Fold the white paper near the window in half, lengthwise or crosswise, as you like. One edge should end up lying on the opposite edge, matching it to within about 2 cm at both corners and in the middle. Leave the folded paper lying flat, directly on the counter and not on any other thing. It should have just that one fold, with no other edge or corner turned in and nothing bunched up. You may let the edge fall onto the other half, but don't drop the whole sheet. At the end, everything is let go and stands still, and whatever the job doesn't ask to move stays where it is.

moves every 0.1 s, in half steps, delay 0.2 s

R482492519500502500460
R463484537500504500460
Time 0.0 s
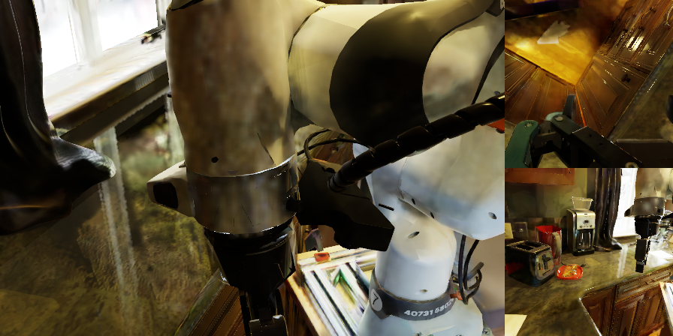C530 R504603335511599487514486402089e588511417

R433468569502506501460
R409456596502508501465
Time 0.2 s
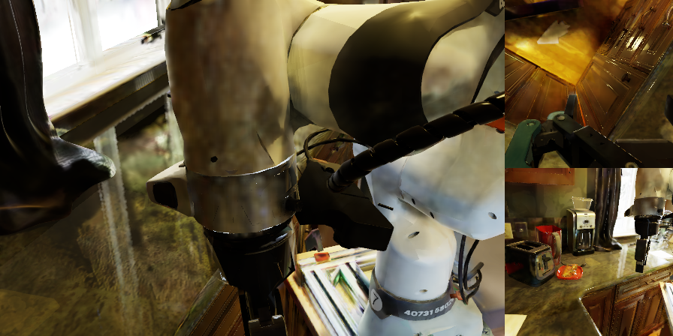C530 R502603336511599487513486402077e588511416

R394442620503510500476
R390434632504510498486
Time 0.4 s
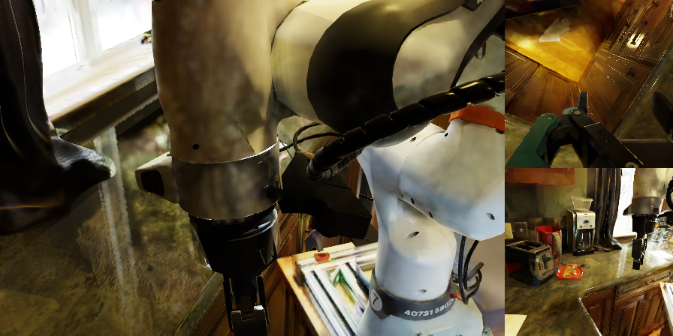C530 R496601342510599487510486402056e587511416

R393432642506512499500
R397434646507514498500
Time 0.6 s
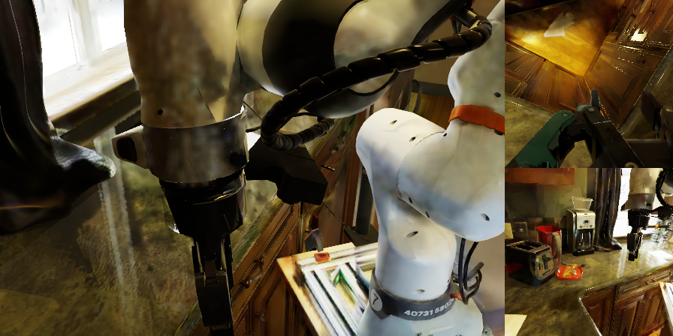C530 R488597352508599486507486401042e587511415

R408438652507516498500
R417442656508516496500
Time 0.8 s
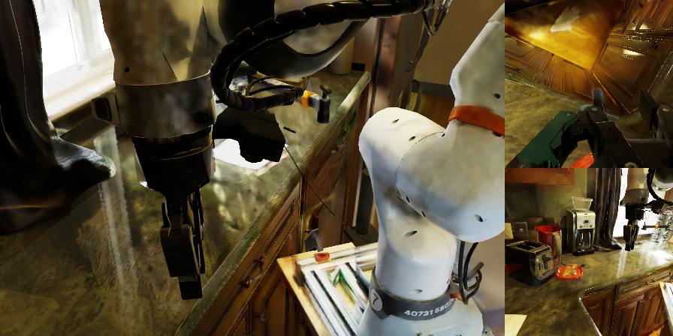C530 R480593363507599487503487401042e586510415

R431444665508516496500
R443446672508518496500
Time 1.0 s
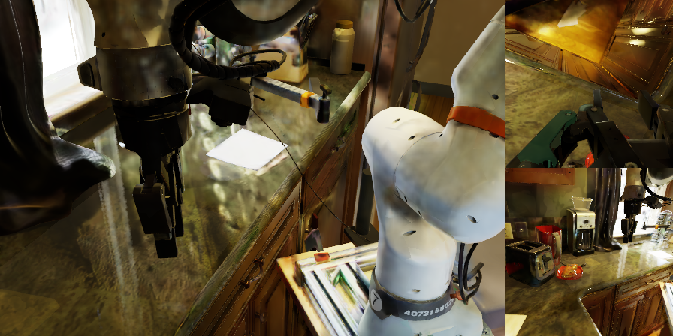C530 R473589375506599487497488401042e585510414

R459448677508518496500
R473450680507518498500
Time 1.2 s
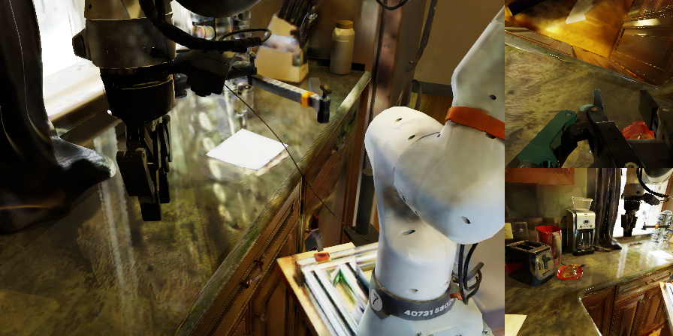C530 R469586388505599489492489401042e583509413

R491452682507520498500
R507454681507520498500
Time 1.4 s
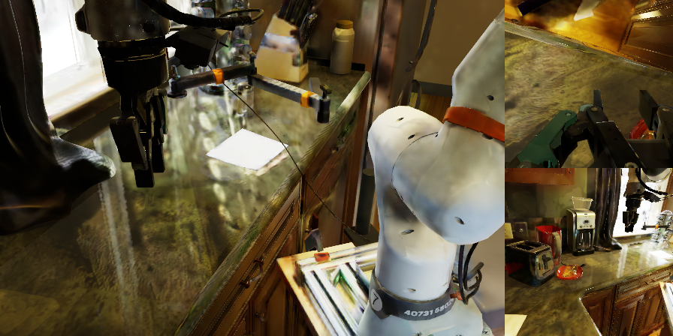C530 R466583401504599490486490401042e583509413

R528456680507520498500
R545458678507522498500
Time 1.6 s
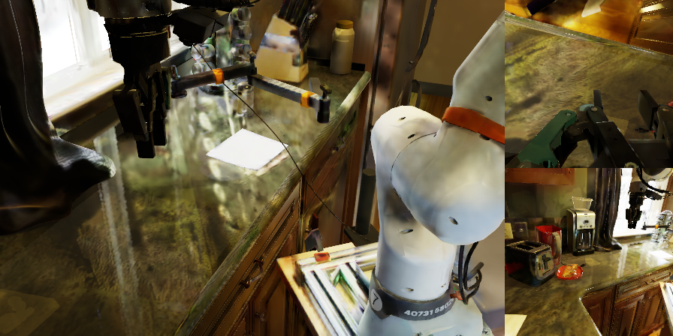C530 R466580415503600491480491402042e583509413

R564462673507522498500
R579464667506522499500
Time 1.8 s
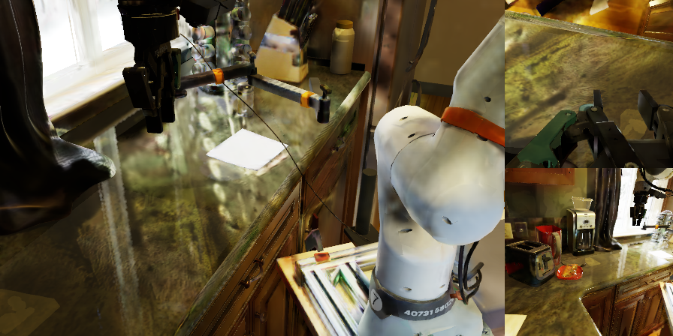C530 R468578429502600492474493404042e584509412

R591468662506520499500
R597470658506520499500
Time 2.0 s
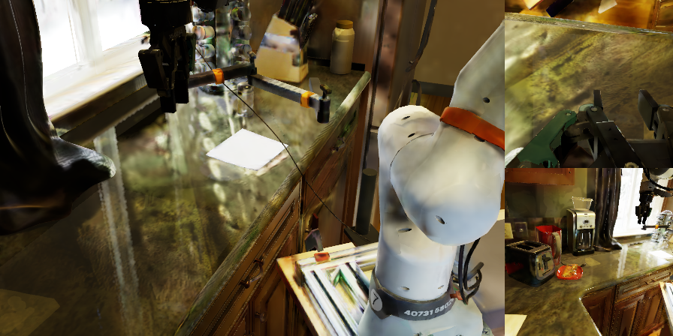C530 R472576442502600493467494406042e585510412

R597474658504520501500
R595478660504520501500
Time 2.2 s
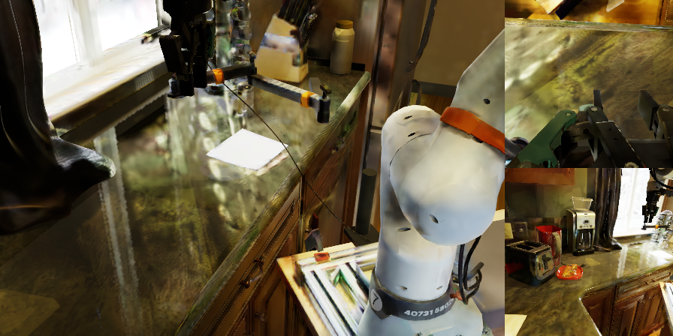C530 R479575455501600495461496408042e588510411

R587484664506518499500
R579488667506518499500
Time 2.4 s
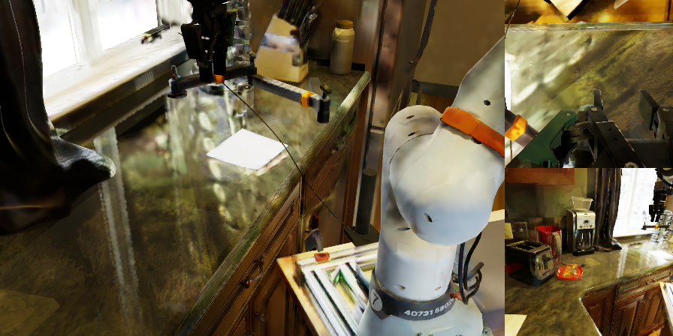C530 R486574467500600495456496410042e589511411

R564496673506516499500
R550502682506516499500
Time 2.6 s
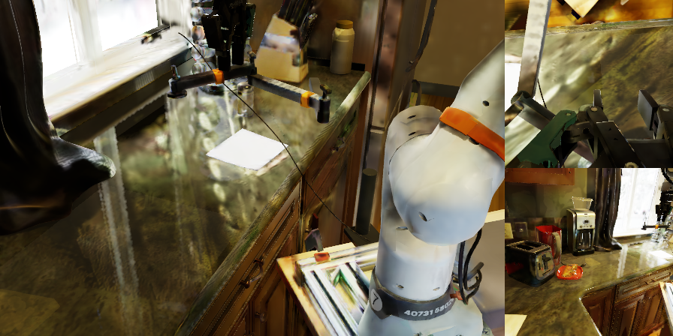C530 R493574478499600496451496413042e590511411

R537516692507514498500
R530526697507514495500
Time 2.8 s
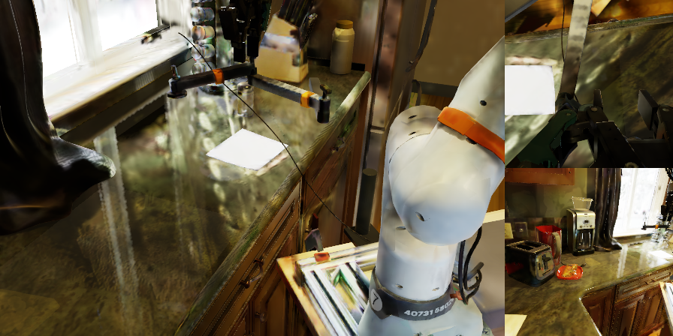C530 R498574490497600496447495415042e588511413

R521540695508514493500
R512550691505512494500
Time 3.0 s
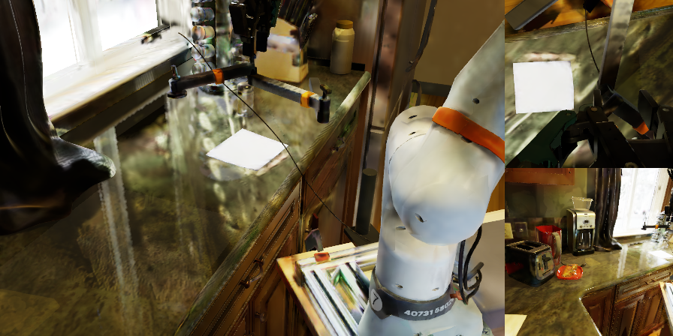C530 R502577504497600498443496418042e582509415

R503562686505508494500
R502570688505506494500
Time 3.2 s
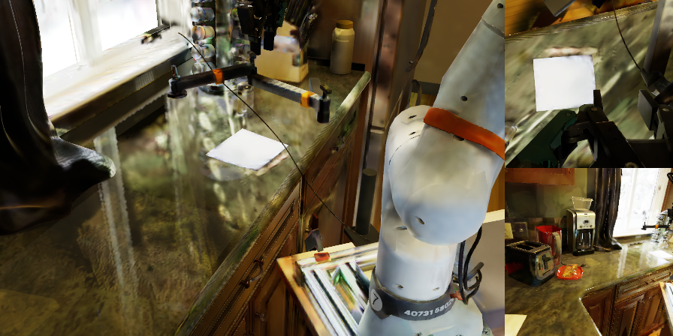C530 R504581517496600498440496420042e573508419

R502578688507502491500
R502586691511500486500
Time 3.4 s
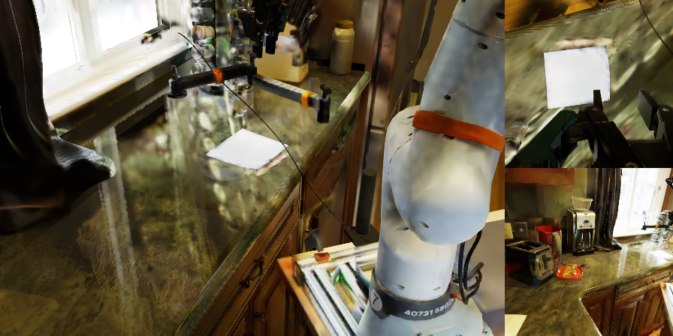C530 R505587528493600496438492422042e560507423

R503592676509496482500
R503598661506496482500
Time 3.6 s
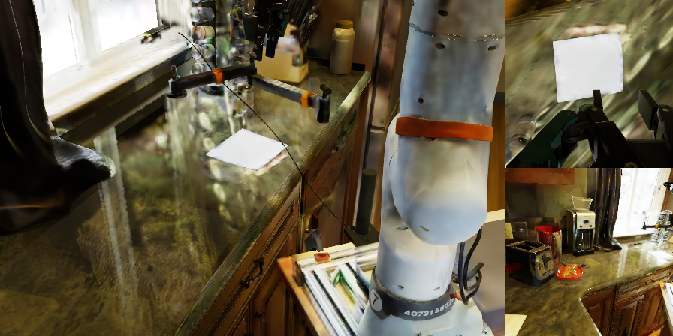C530 R505592539491600497437492423042e543510427

R501584631504496485500
R500562607502496491500
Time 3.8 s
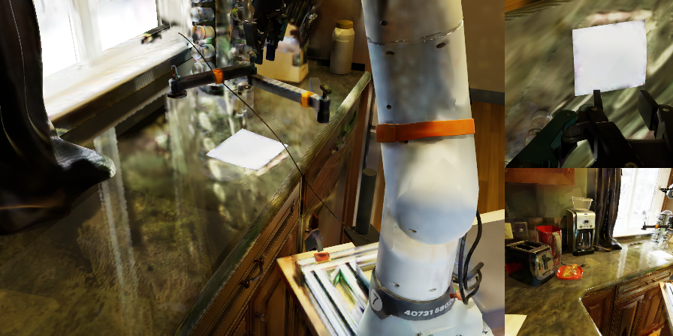C530 R506600550496600499437497423042e530516433

R497528572
R492502545
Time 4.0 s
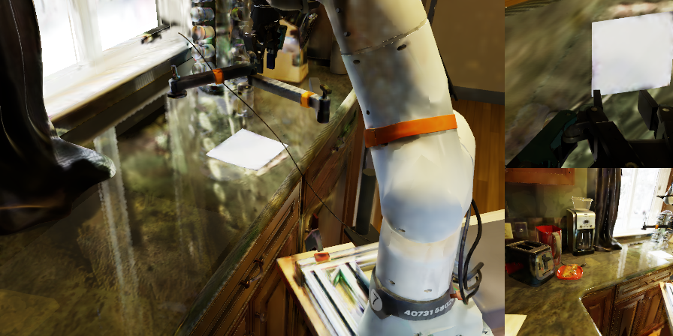C530 R507607558499600500437500422042e522523440

R490486523
R489482511
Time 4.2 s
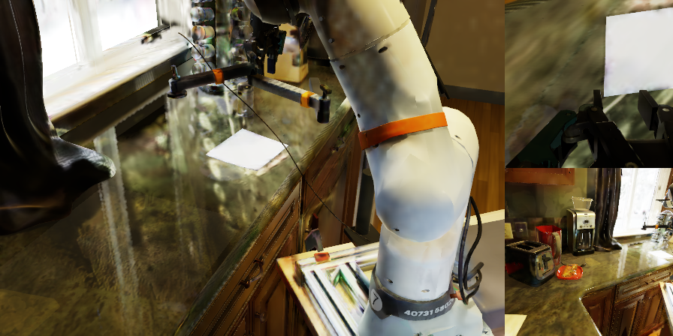C530 R507610562501600501437501422042e520526443

R489484507499496504500
R491488505
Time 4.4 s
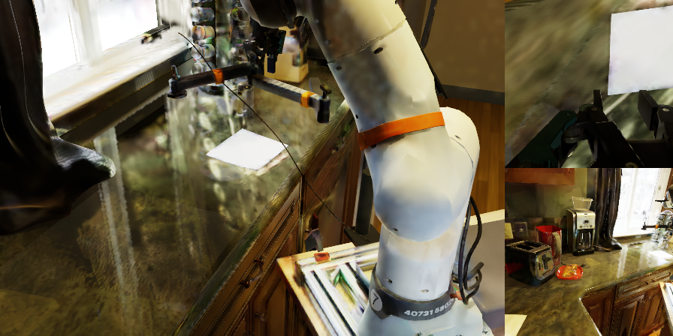C530 R507609563501600501437502422042e519527444

R493492505
R498496503
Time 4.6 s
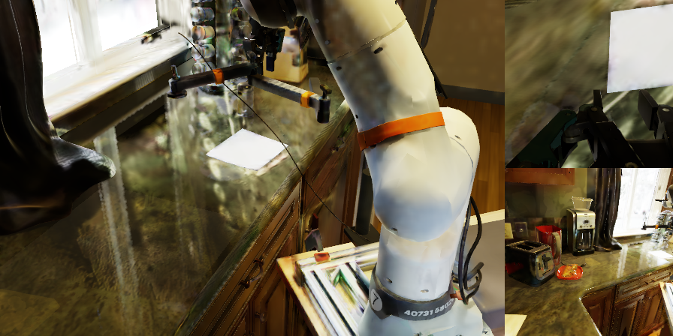C530 R506608563501600501438501422042e520527444

hold
hold
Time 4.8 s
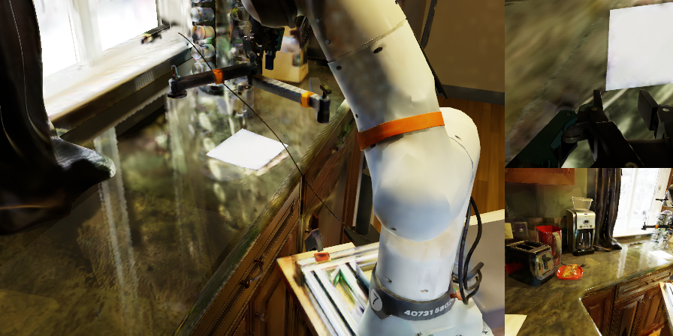C530 R506607563499600501438500421042e520527445

hold
hold
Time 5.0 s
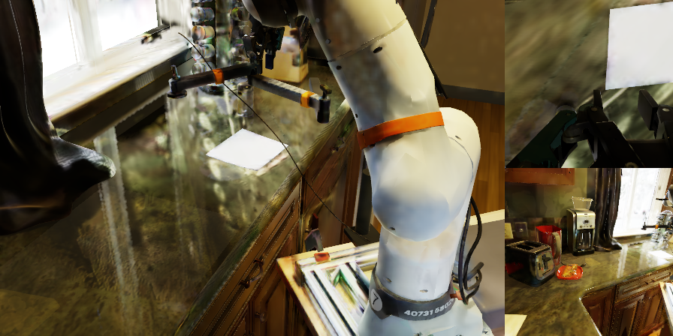C530 R506607563499600500439500421042e520527445

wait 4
R501522493
R501544486
R504584475500502500500
R506616469
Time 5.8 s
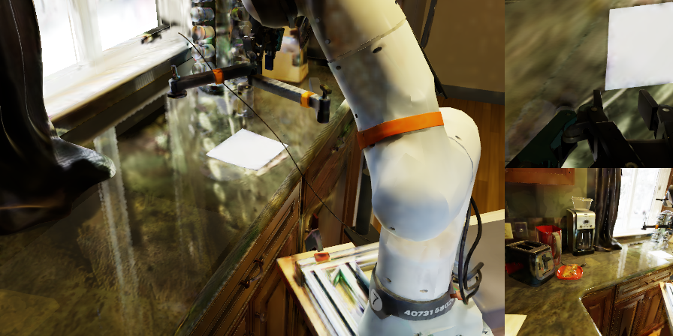C530 R506609563500600500439499421042e520527445

R507634472
R507640475
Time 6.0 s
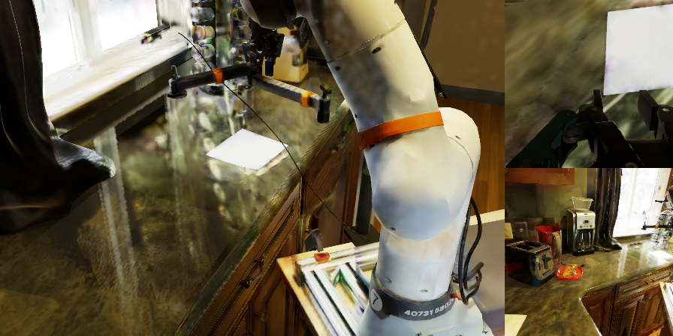C530 R506616561500600499438499421042e519528445

R505630484504502501500
R505620491
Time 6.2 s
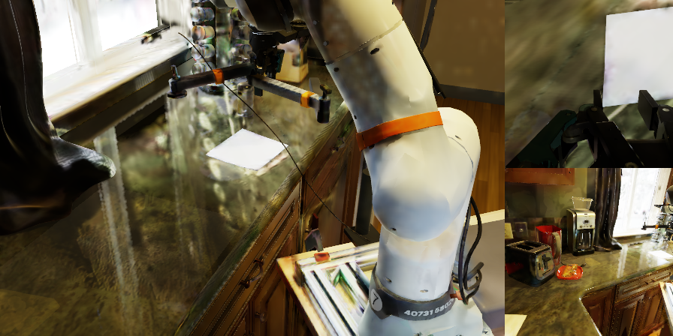C530 R506626559500600498438498422042e517529445

R505602497
R506588502
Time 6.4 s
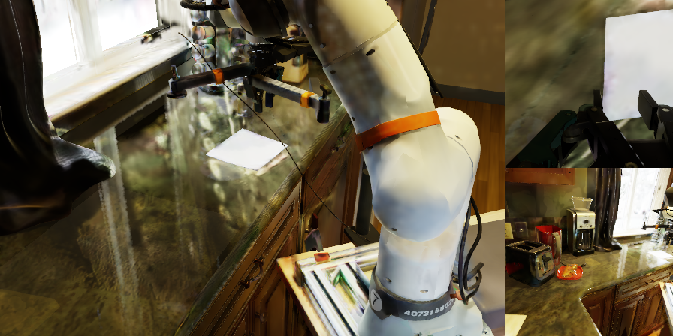C530 R506636558500600498438498422042e515532447

R505572504
R503560505
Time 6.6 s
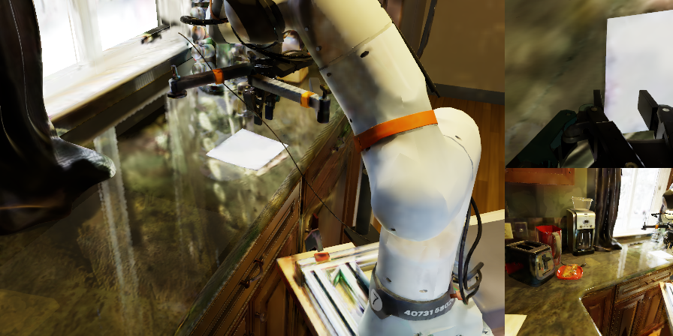C530 R506643558500600498437498422042e514534448

R503546505
R503536505
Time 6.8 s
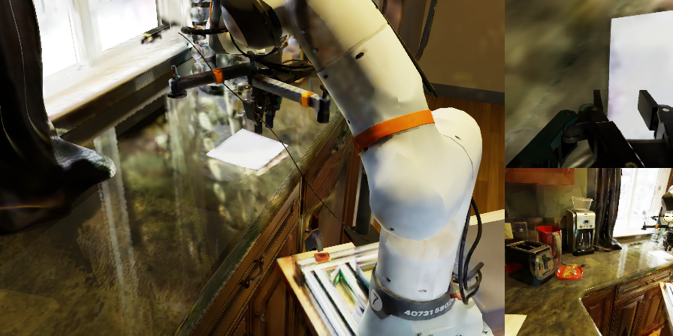C530 R506649558500600498437498422042e513536450

R502520504
R502510504
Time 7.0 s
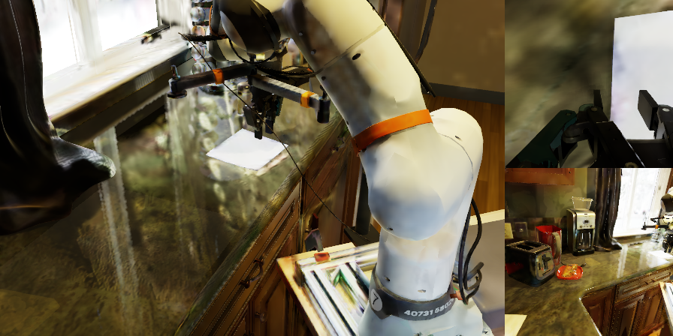C530 R506652559500600498437498422042e512538451

R502506504
R502506504
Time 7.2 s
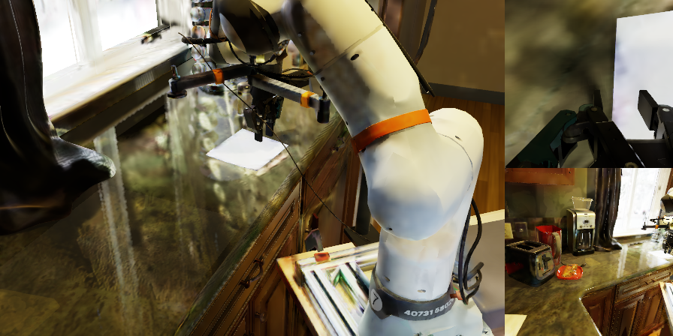C530 R506652559500600498437498422042e512538451

R502506504
R502506501
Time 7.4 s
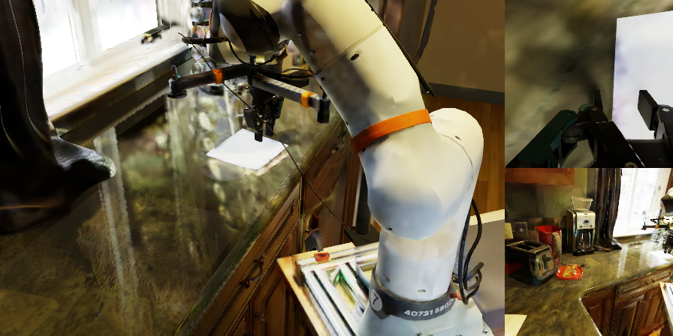C530 R506652559500600498437498422042e512538451

R502506497
R504506495
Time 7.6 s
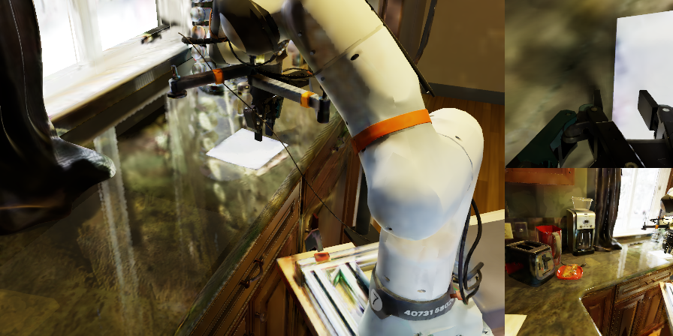C530 R506652560500600499437499422042e512538451

R504504495
R504504495
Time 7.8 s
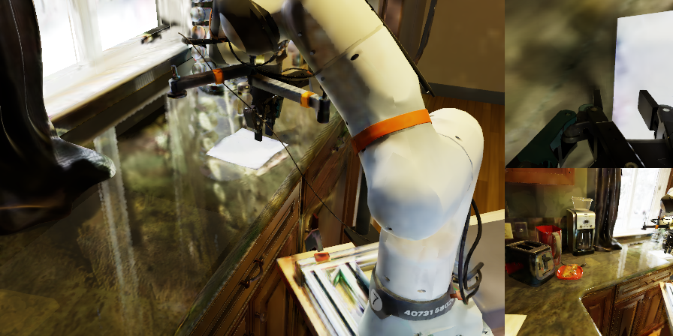C530 R506652560500600500438499422042e512538451

R502504497502500501460
R500504500502500501460
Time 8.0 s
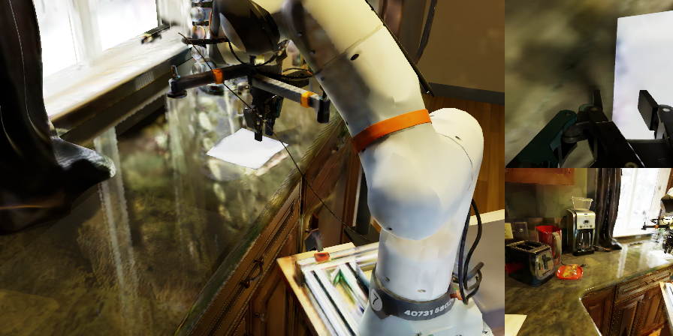C530 R506652560500600500438499422042e512538451

R501506498502500501460
R506508499500502500471
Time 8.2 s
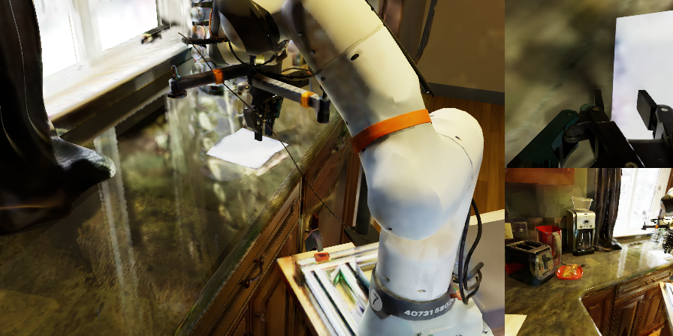C530 R506652560499600500438499422030e512538451

R505510494498500499480
R499510489497500500491
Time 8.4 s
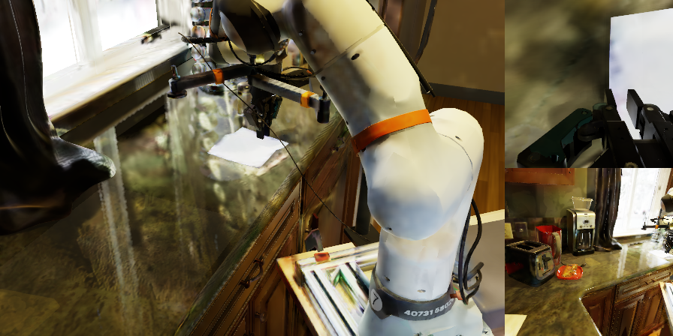C530 R506652561499600502437500422010e513538451

R499490489498500499491
R500472490498500499491
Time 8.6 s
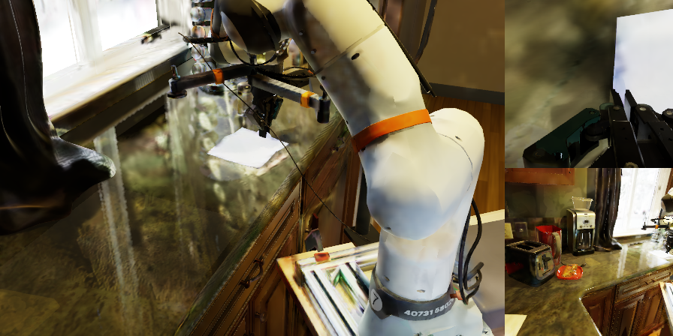C530 R506652561499600501437500422009e513538451

R503432492
R504392495
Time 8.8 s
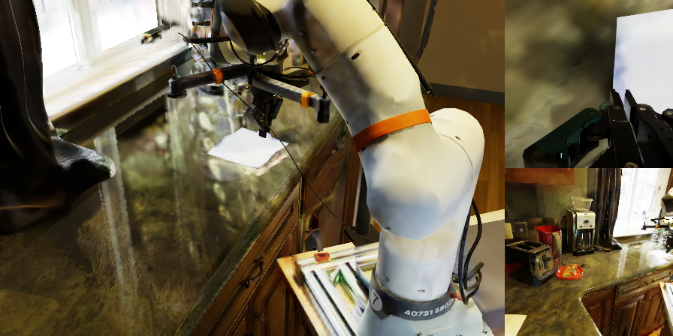C530 R506652561499600501437500422009e513538451

R508346496
R509314495
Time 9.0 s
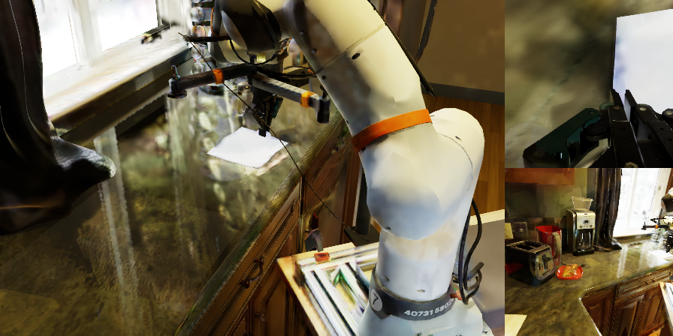C530 R506649562499600502438501422009e514536451

R512302492494504498491
R514304488494504498491
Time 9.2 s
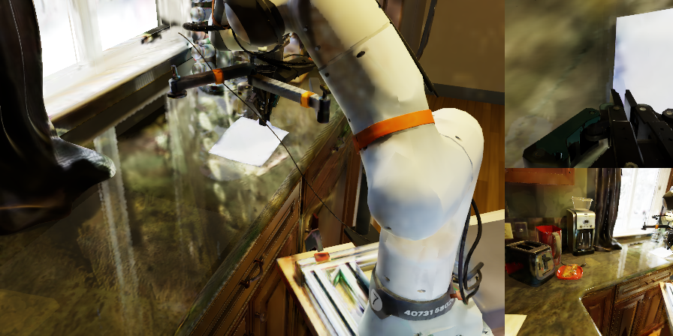C530 R506638563498600503439501421009e516533449

R516330487494504498491
R516356487494506495491
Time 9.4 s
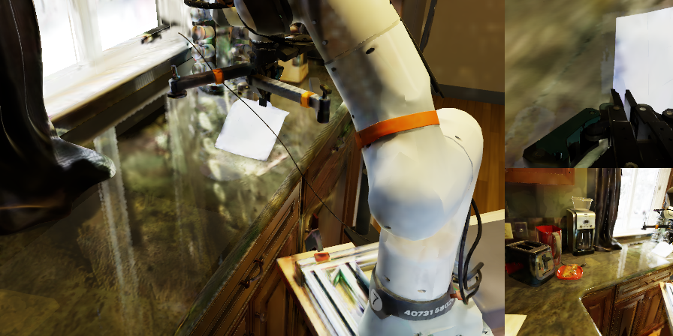C530 R507624564497600503439500421009e520529447

R516406487495506493491
R516446487493506492491
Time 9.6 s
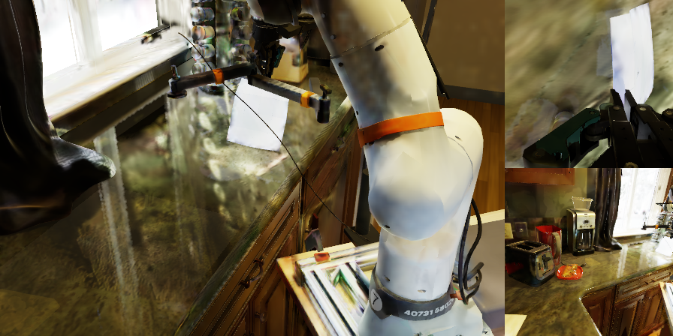C530 R507612564496600503439500421009e523526445

R516474487495506491491
R517484485495506491491
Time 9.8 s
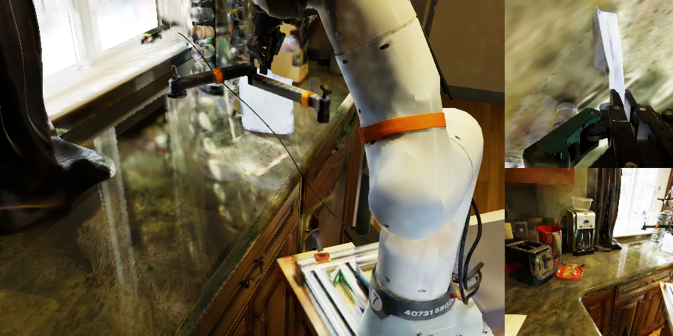C530 R506608564495600503439499421009e524525445

R517486488495506491491
R516486487495506491491
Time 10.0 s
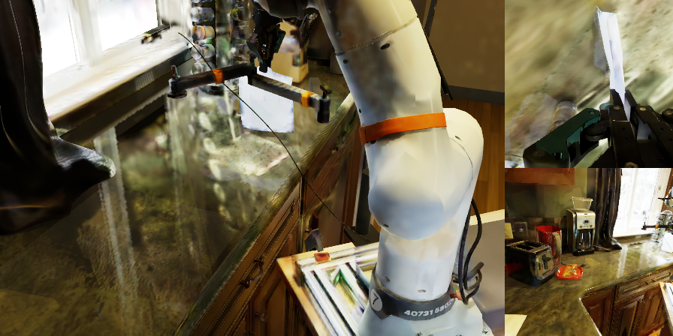C530 R507608564495600503439499421009e524524445

R512484492495504493491
R507486495
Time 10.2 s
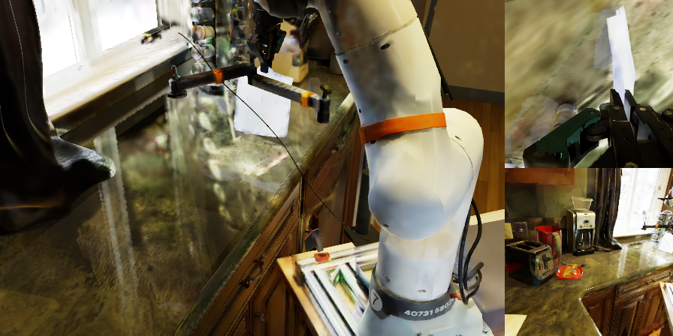C530 R508607563497600501438499421009e524524445

R504490498
R503496500
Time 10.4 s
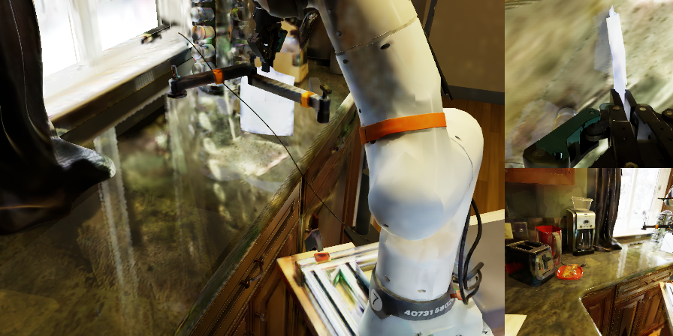C530 R508606563499600500438499422009e524524445

hold
hold
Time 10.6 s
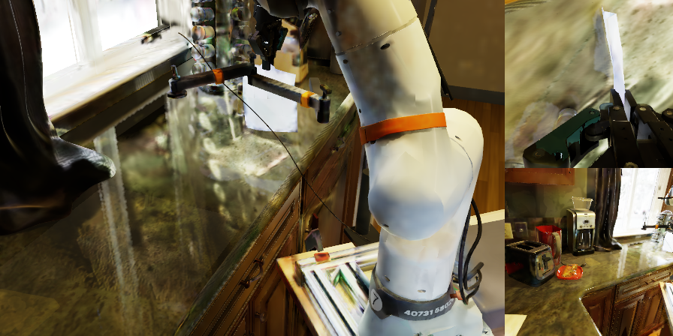C530 R509605563499600500437499422009e524524445

hold
hold
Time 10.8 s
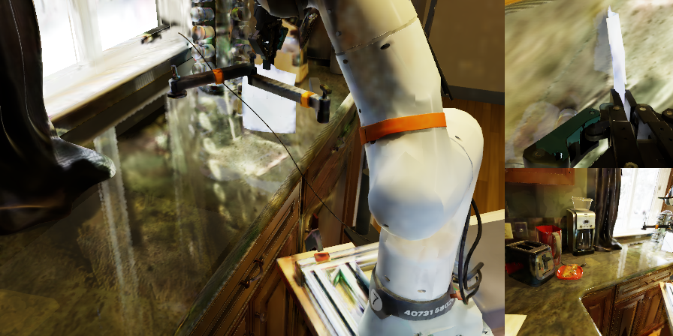C530 R509605563499600500437499422009e524524445

hold
hold
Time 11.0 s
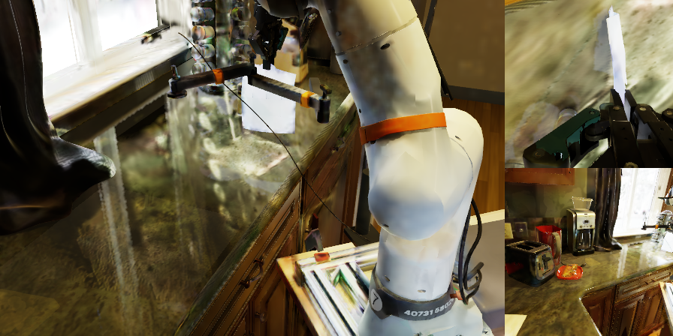C530 R509605563499600500437499422009e524524445

hold
hold
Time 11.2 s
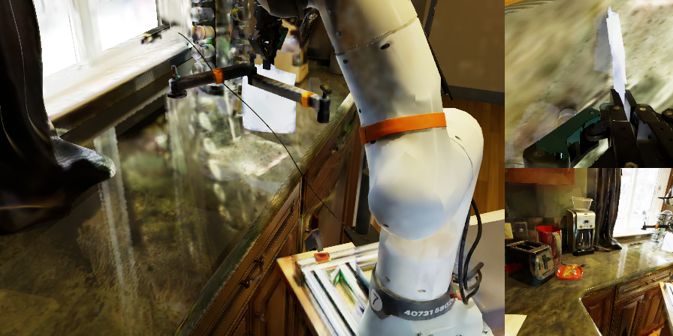C530 R509605563499600500437499422009e524524445

R482512478
R464522456
R442546426
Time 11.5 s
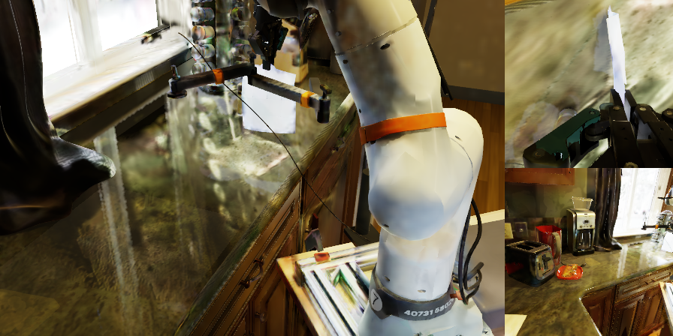C530 R508606562499600500438499422009e524524444

R425564405
R422584395505502504491
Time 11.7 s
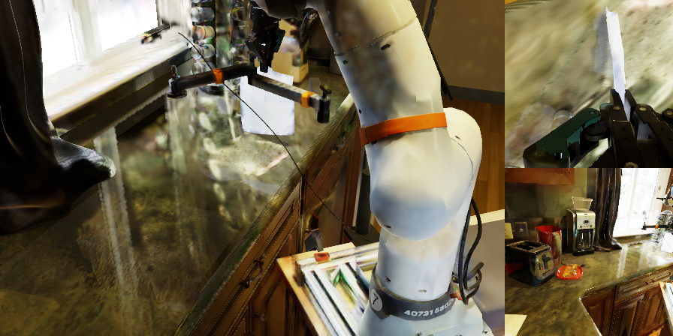C530 R505608559501600498438500422009e522524442

R426596390505502507491
R451618413504502508491
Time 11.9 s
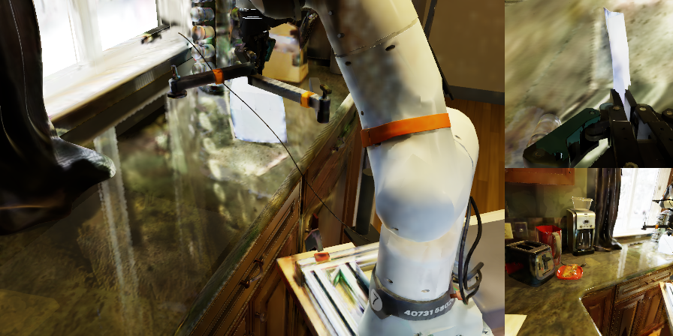C530 R498614553503600499438501422009e521523439

R473634438501500508492
R498636470501500508491
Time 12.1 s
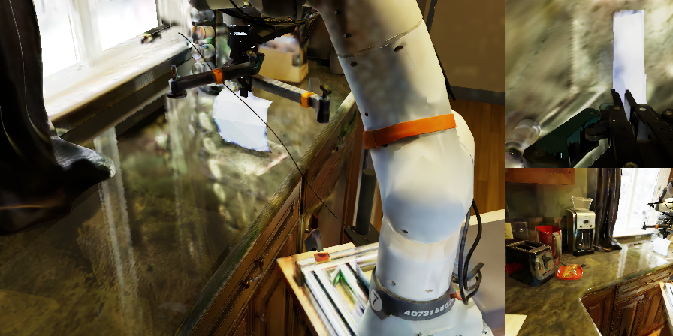C530 R492622546503600500438502422009e519522436

R510632497503502510492
R523608526503500510491
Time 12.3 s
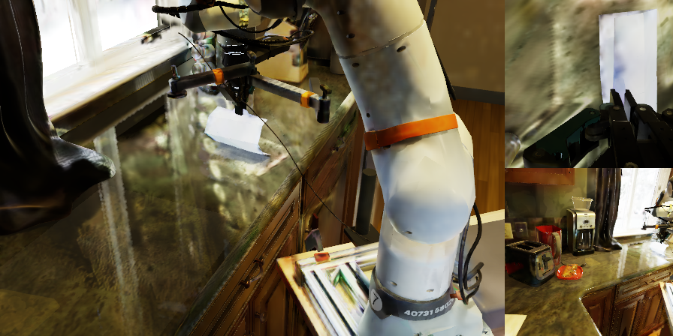C530 R492632542503600499438501422009e518523435

R531588545504500508491
R528560548504498508492
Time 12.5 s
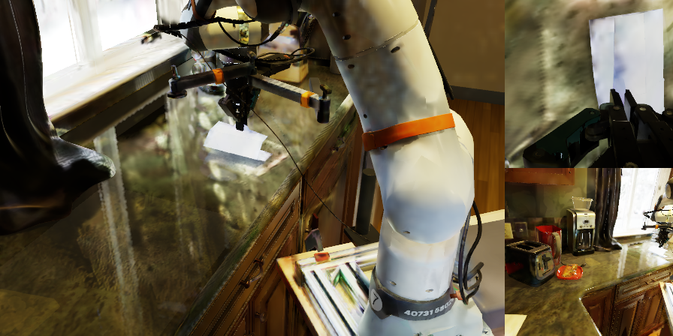C530 R493641542503600499437501422009e516525438

R518540548504498508491
R503520535504498508491
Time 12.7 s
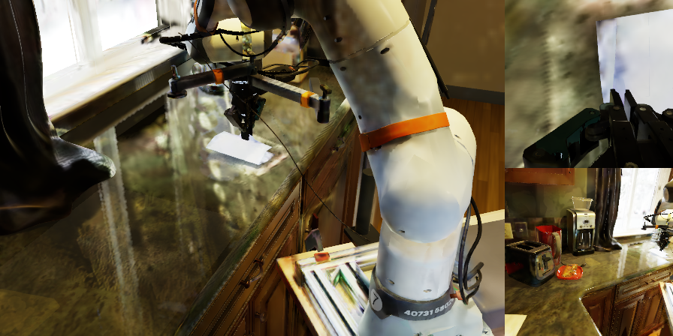C530 R497647544503600498436501423009e515528441

R490510525504498508491
R484506518504498508491
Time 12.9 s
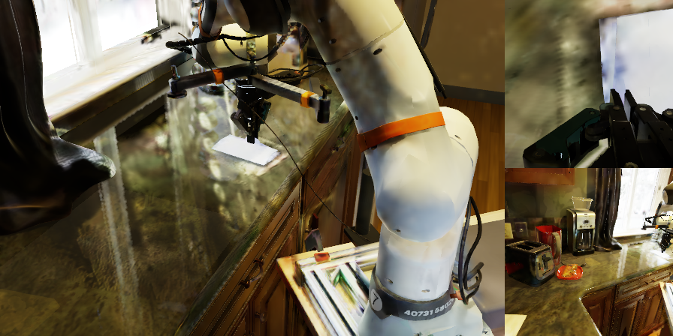C530 R500649547503600498436501423009e514530443

R483504512504496508491
R486506512504498508491
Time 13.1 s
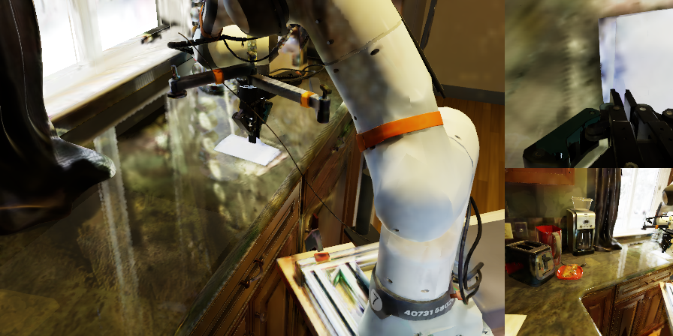C530 R499649548503600499436501423009e514530443

R487506510504498508492
R493506509502498507491
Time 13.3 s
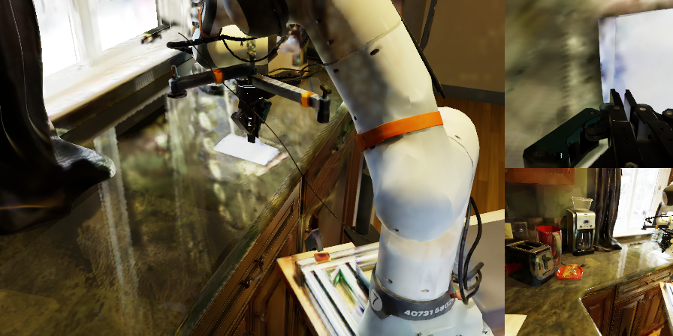C530 R499649548502600499437501423009e514530443

R497504508
R499502504
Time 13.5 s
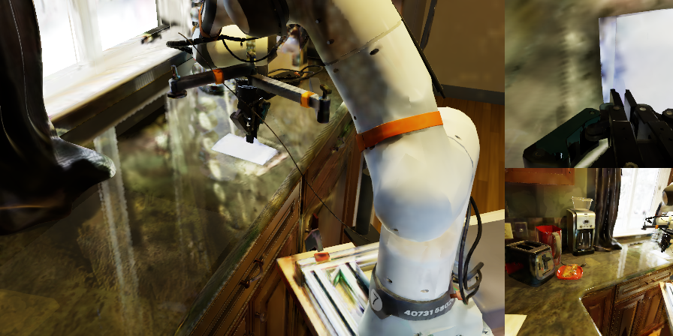C530 R498649548500600500437500422009e514530444

hold
hold
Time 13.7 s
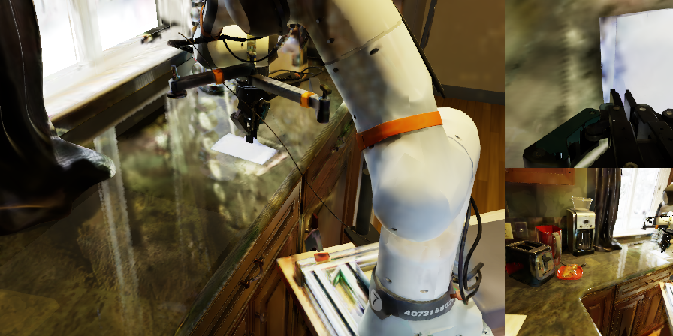C530 R498650549499600500437499422009e515530444

hold
hold
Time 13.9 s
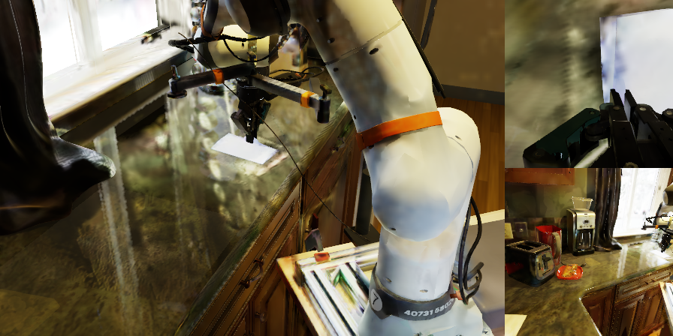C530 R498650549499600500437499422009e515530444

hold
hold
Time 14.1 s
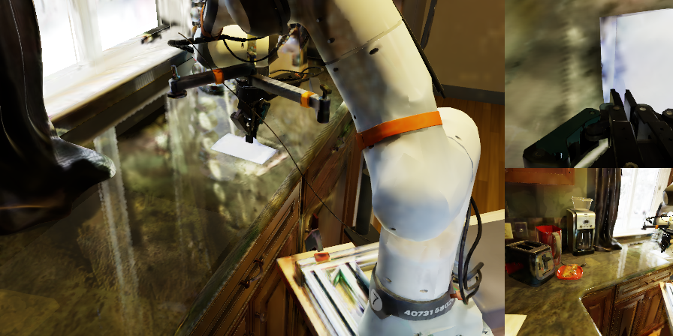C530 R498650549499600500437499422009e515530444

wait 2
R500500500500500500534
R500500500500500500534
R500500500500500500532
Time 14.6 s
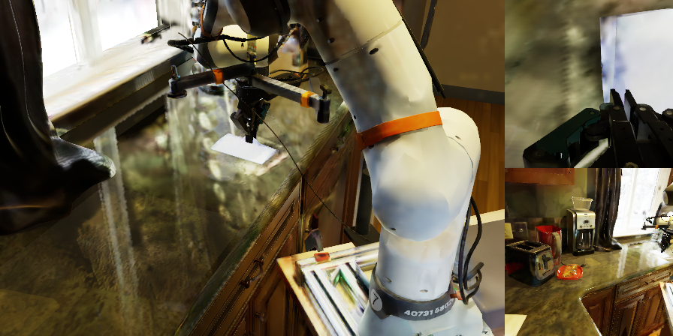C530 R498650549499600500437499422009e515530444

R500500500500500500523
R500500500500500500514
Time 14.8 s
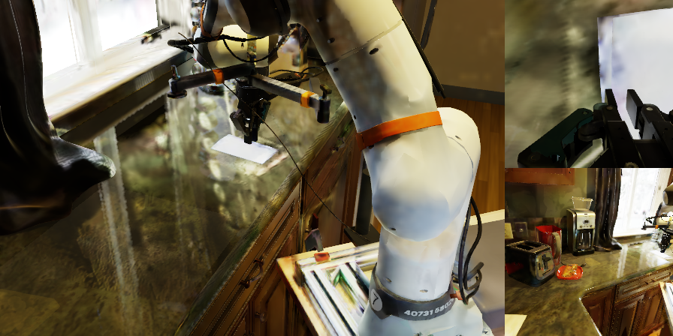C530 R498650549499600500437499422028e515530444

hold
hold
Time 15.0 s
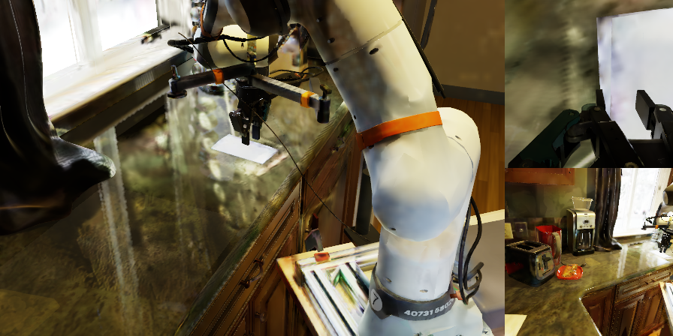C530 R498650549499600500437499422042e515530444

hold
hold
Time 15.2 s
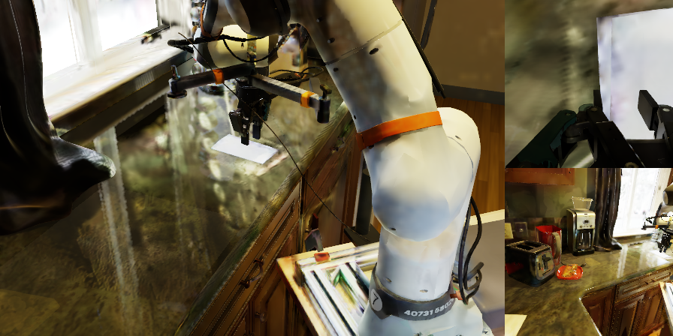C530 R498650549499600500437499422042e515530444

hold
hold
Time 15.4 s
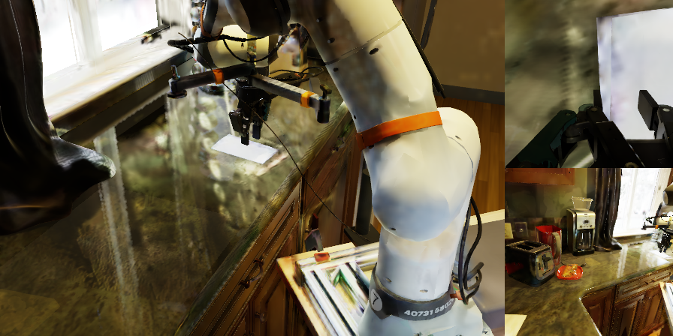C530 R497650549499600500437499422042e515530444

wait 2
R500484500
R500470500
R501438498
R504410495
R508372493
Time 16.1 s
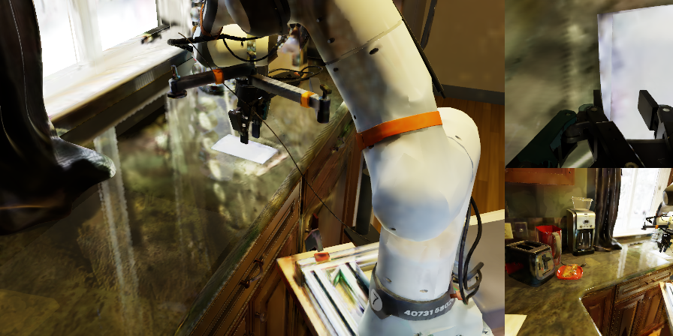C530 R497648551499600501438500422042e515530444

R510346490
R512340494496504499500
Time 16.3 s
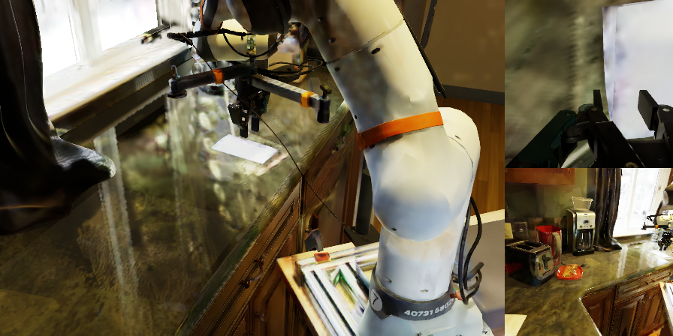C530 R497642552498600502438501421042e516528443

R515346497494504498500
R518376496495504496500
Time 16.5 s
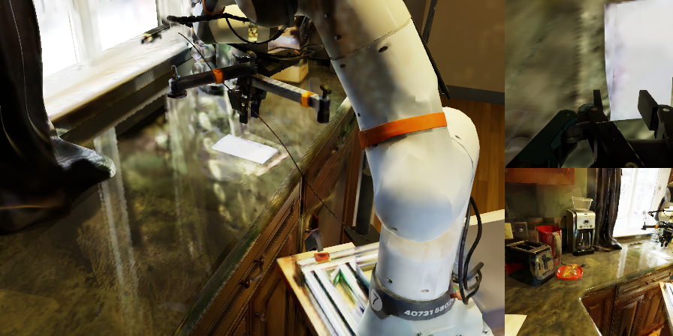C530 R496630554498600503439501421042e519525441

R518402496494504495500
R519442492495506493500
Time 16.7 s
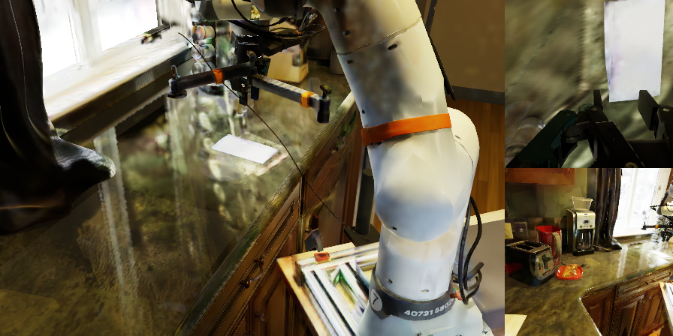C530 R497619555496600503439500421042e522523440

R519470489495506493500
R518486486493506492500
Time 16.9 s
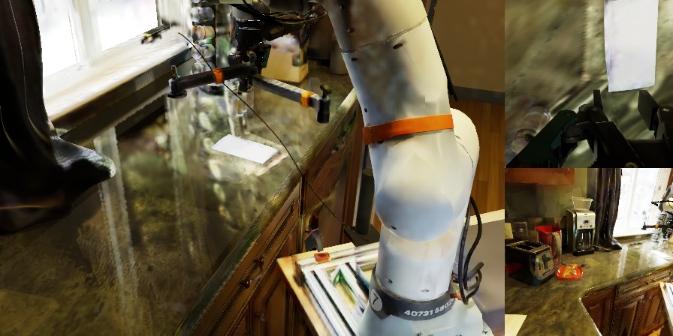C530 R497614555496600503439500421042e524522439

R518492484493504492500
R518490486495504493500
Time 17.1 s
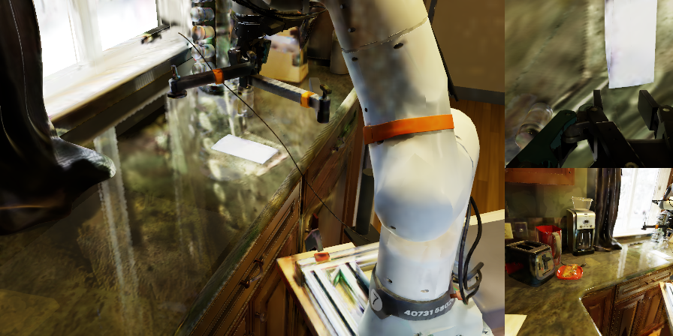C530 R497613556496600503439500421042e524521439

R517490488495504493500
R513490490497504495500
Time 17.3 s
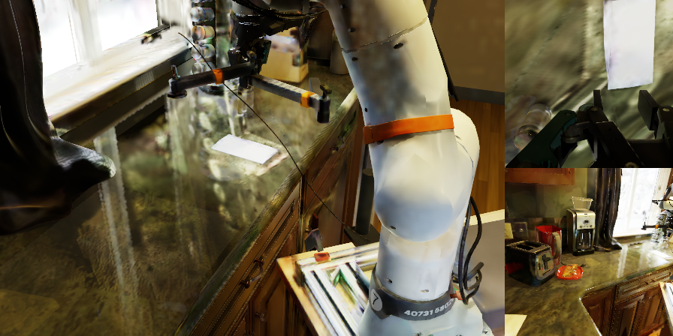C530 R497613555497600502439500421042e524521439

R509492492
R503494492
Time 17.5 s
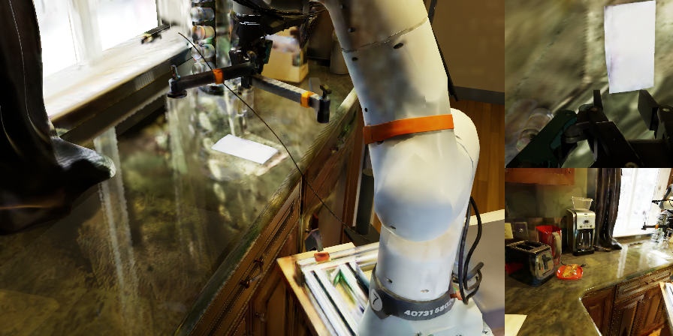C530 R498613555499600501438500422042e524521439

R501496496
R498498496
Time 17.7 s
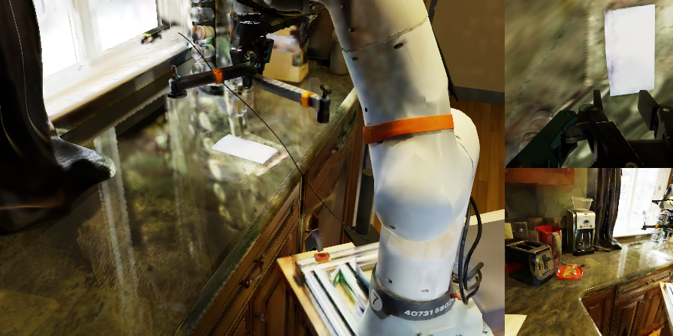C530 R499612554500600501437500422042e524521439

hold
hold
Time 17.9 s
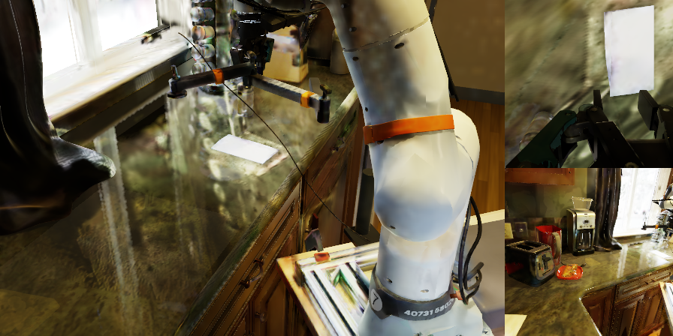C530 R499612554500600500437500422042e524521439

hold
hold
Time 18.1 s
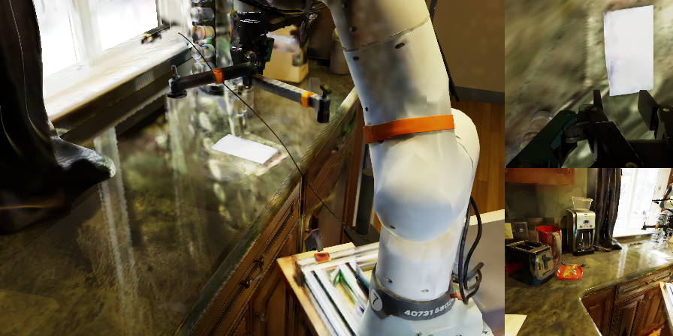C530 R499612554499600500437500422042e525521439

hold
hold
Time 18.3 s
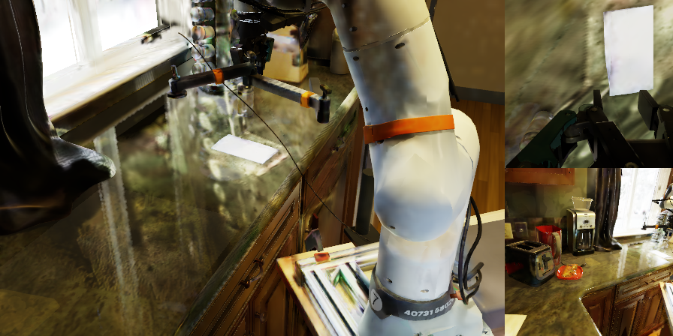C530 R499612554499600500437500422042e525521439

hold
hold
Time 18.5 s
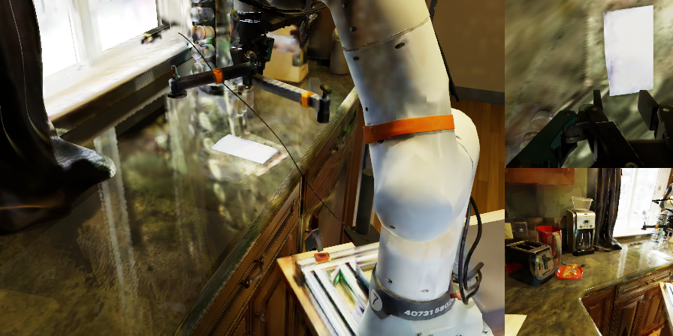C530 R499612554499600500437500422042e525521439

hold
hold
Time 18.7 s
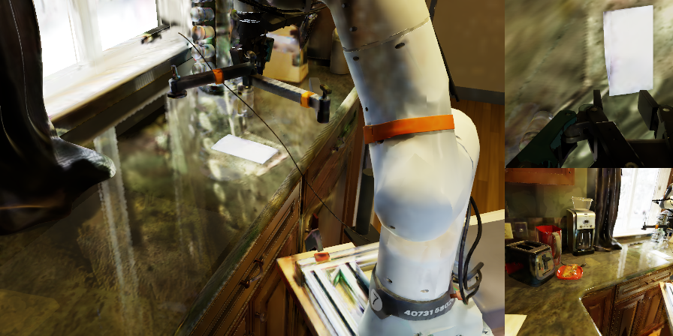C530 R499612554499600500437500422042e525521439

hold
hold
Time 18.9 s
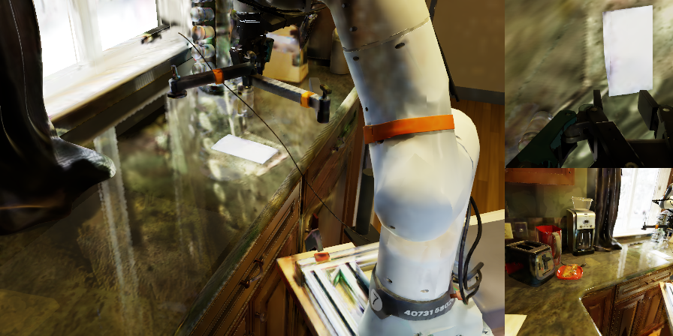C530 R499612554499600500437500422042e525521439

hold
hold
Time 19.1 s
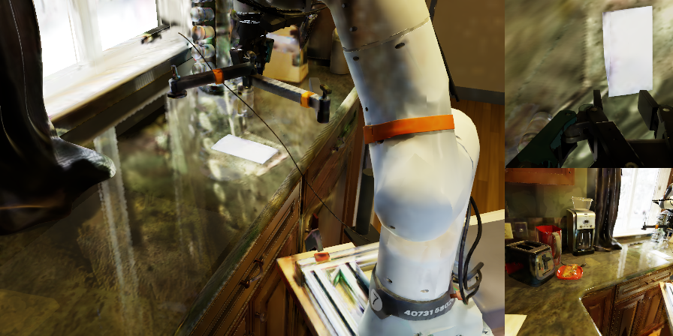C530 R499612554499600500437500422042e525521439

done
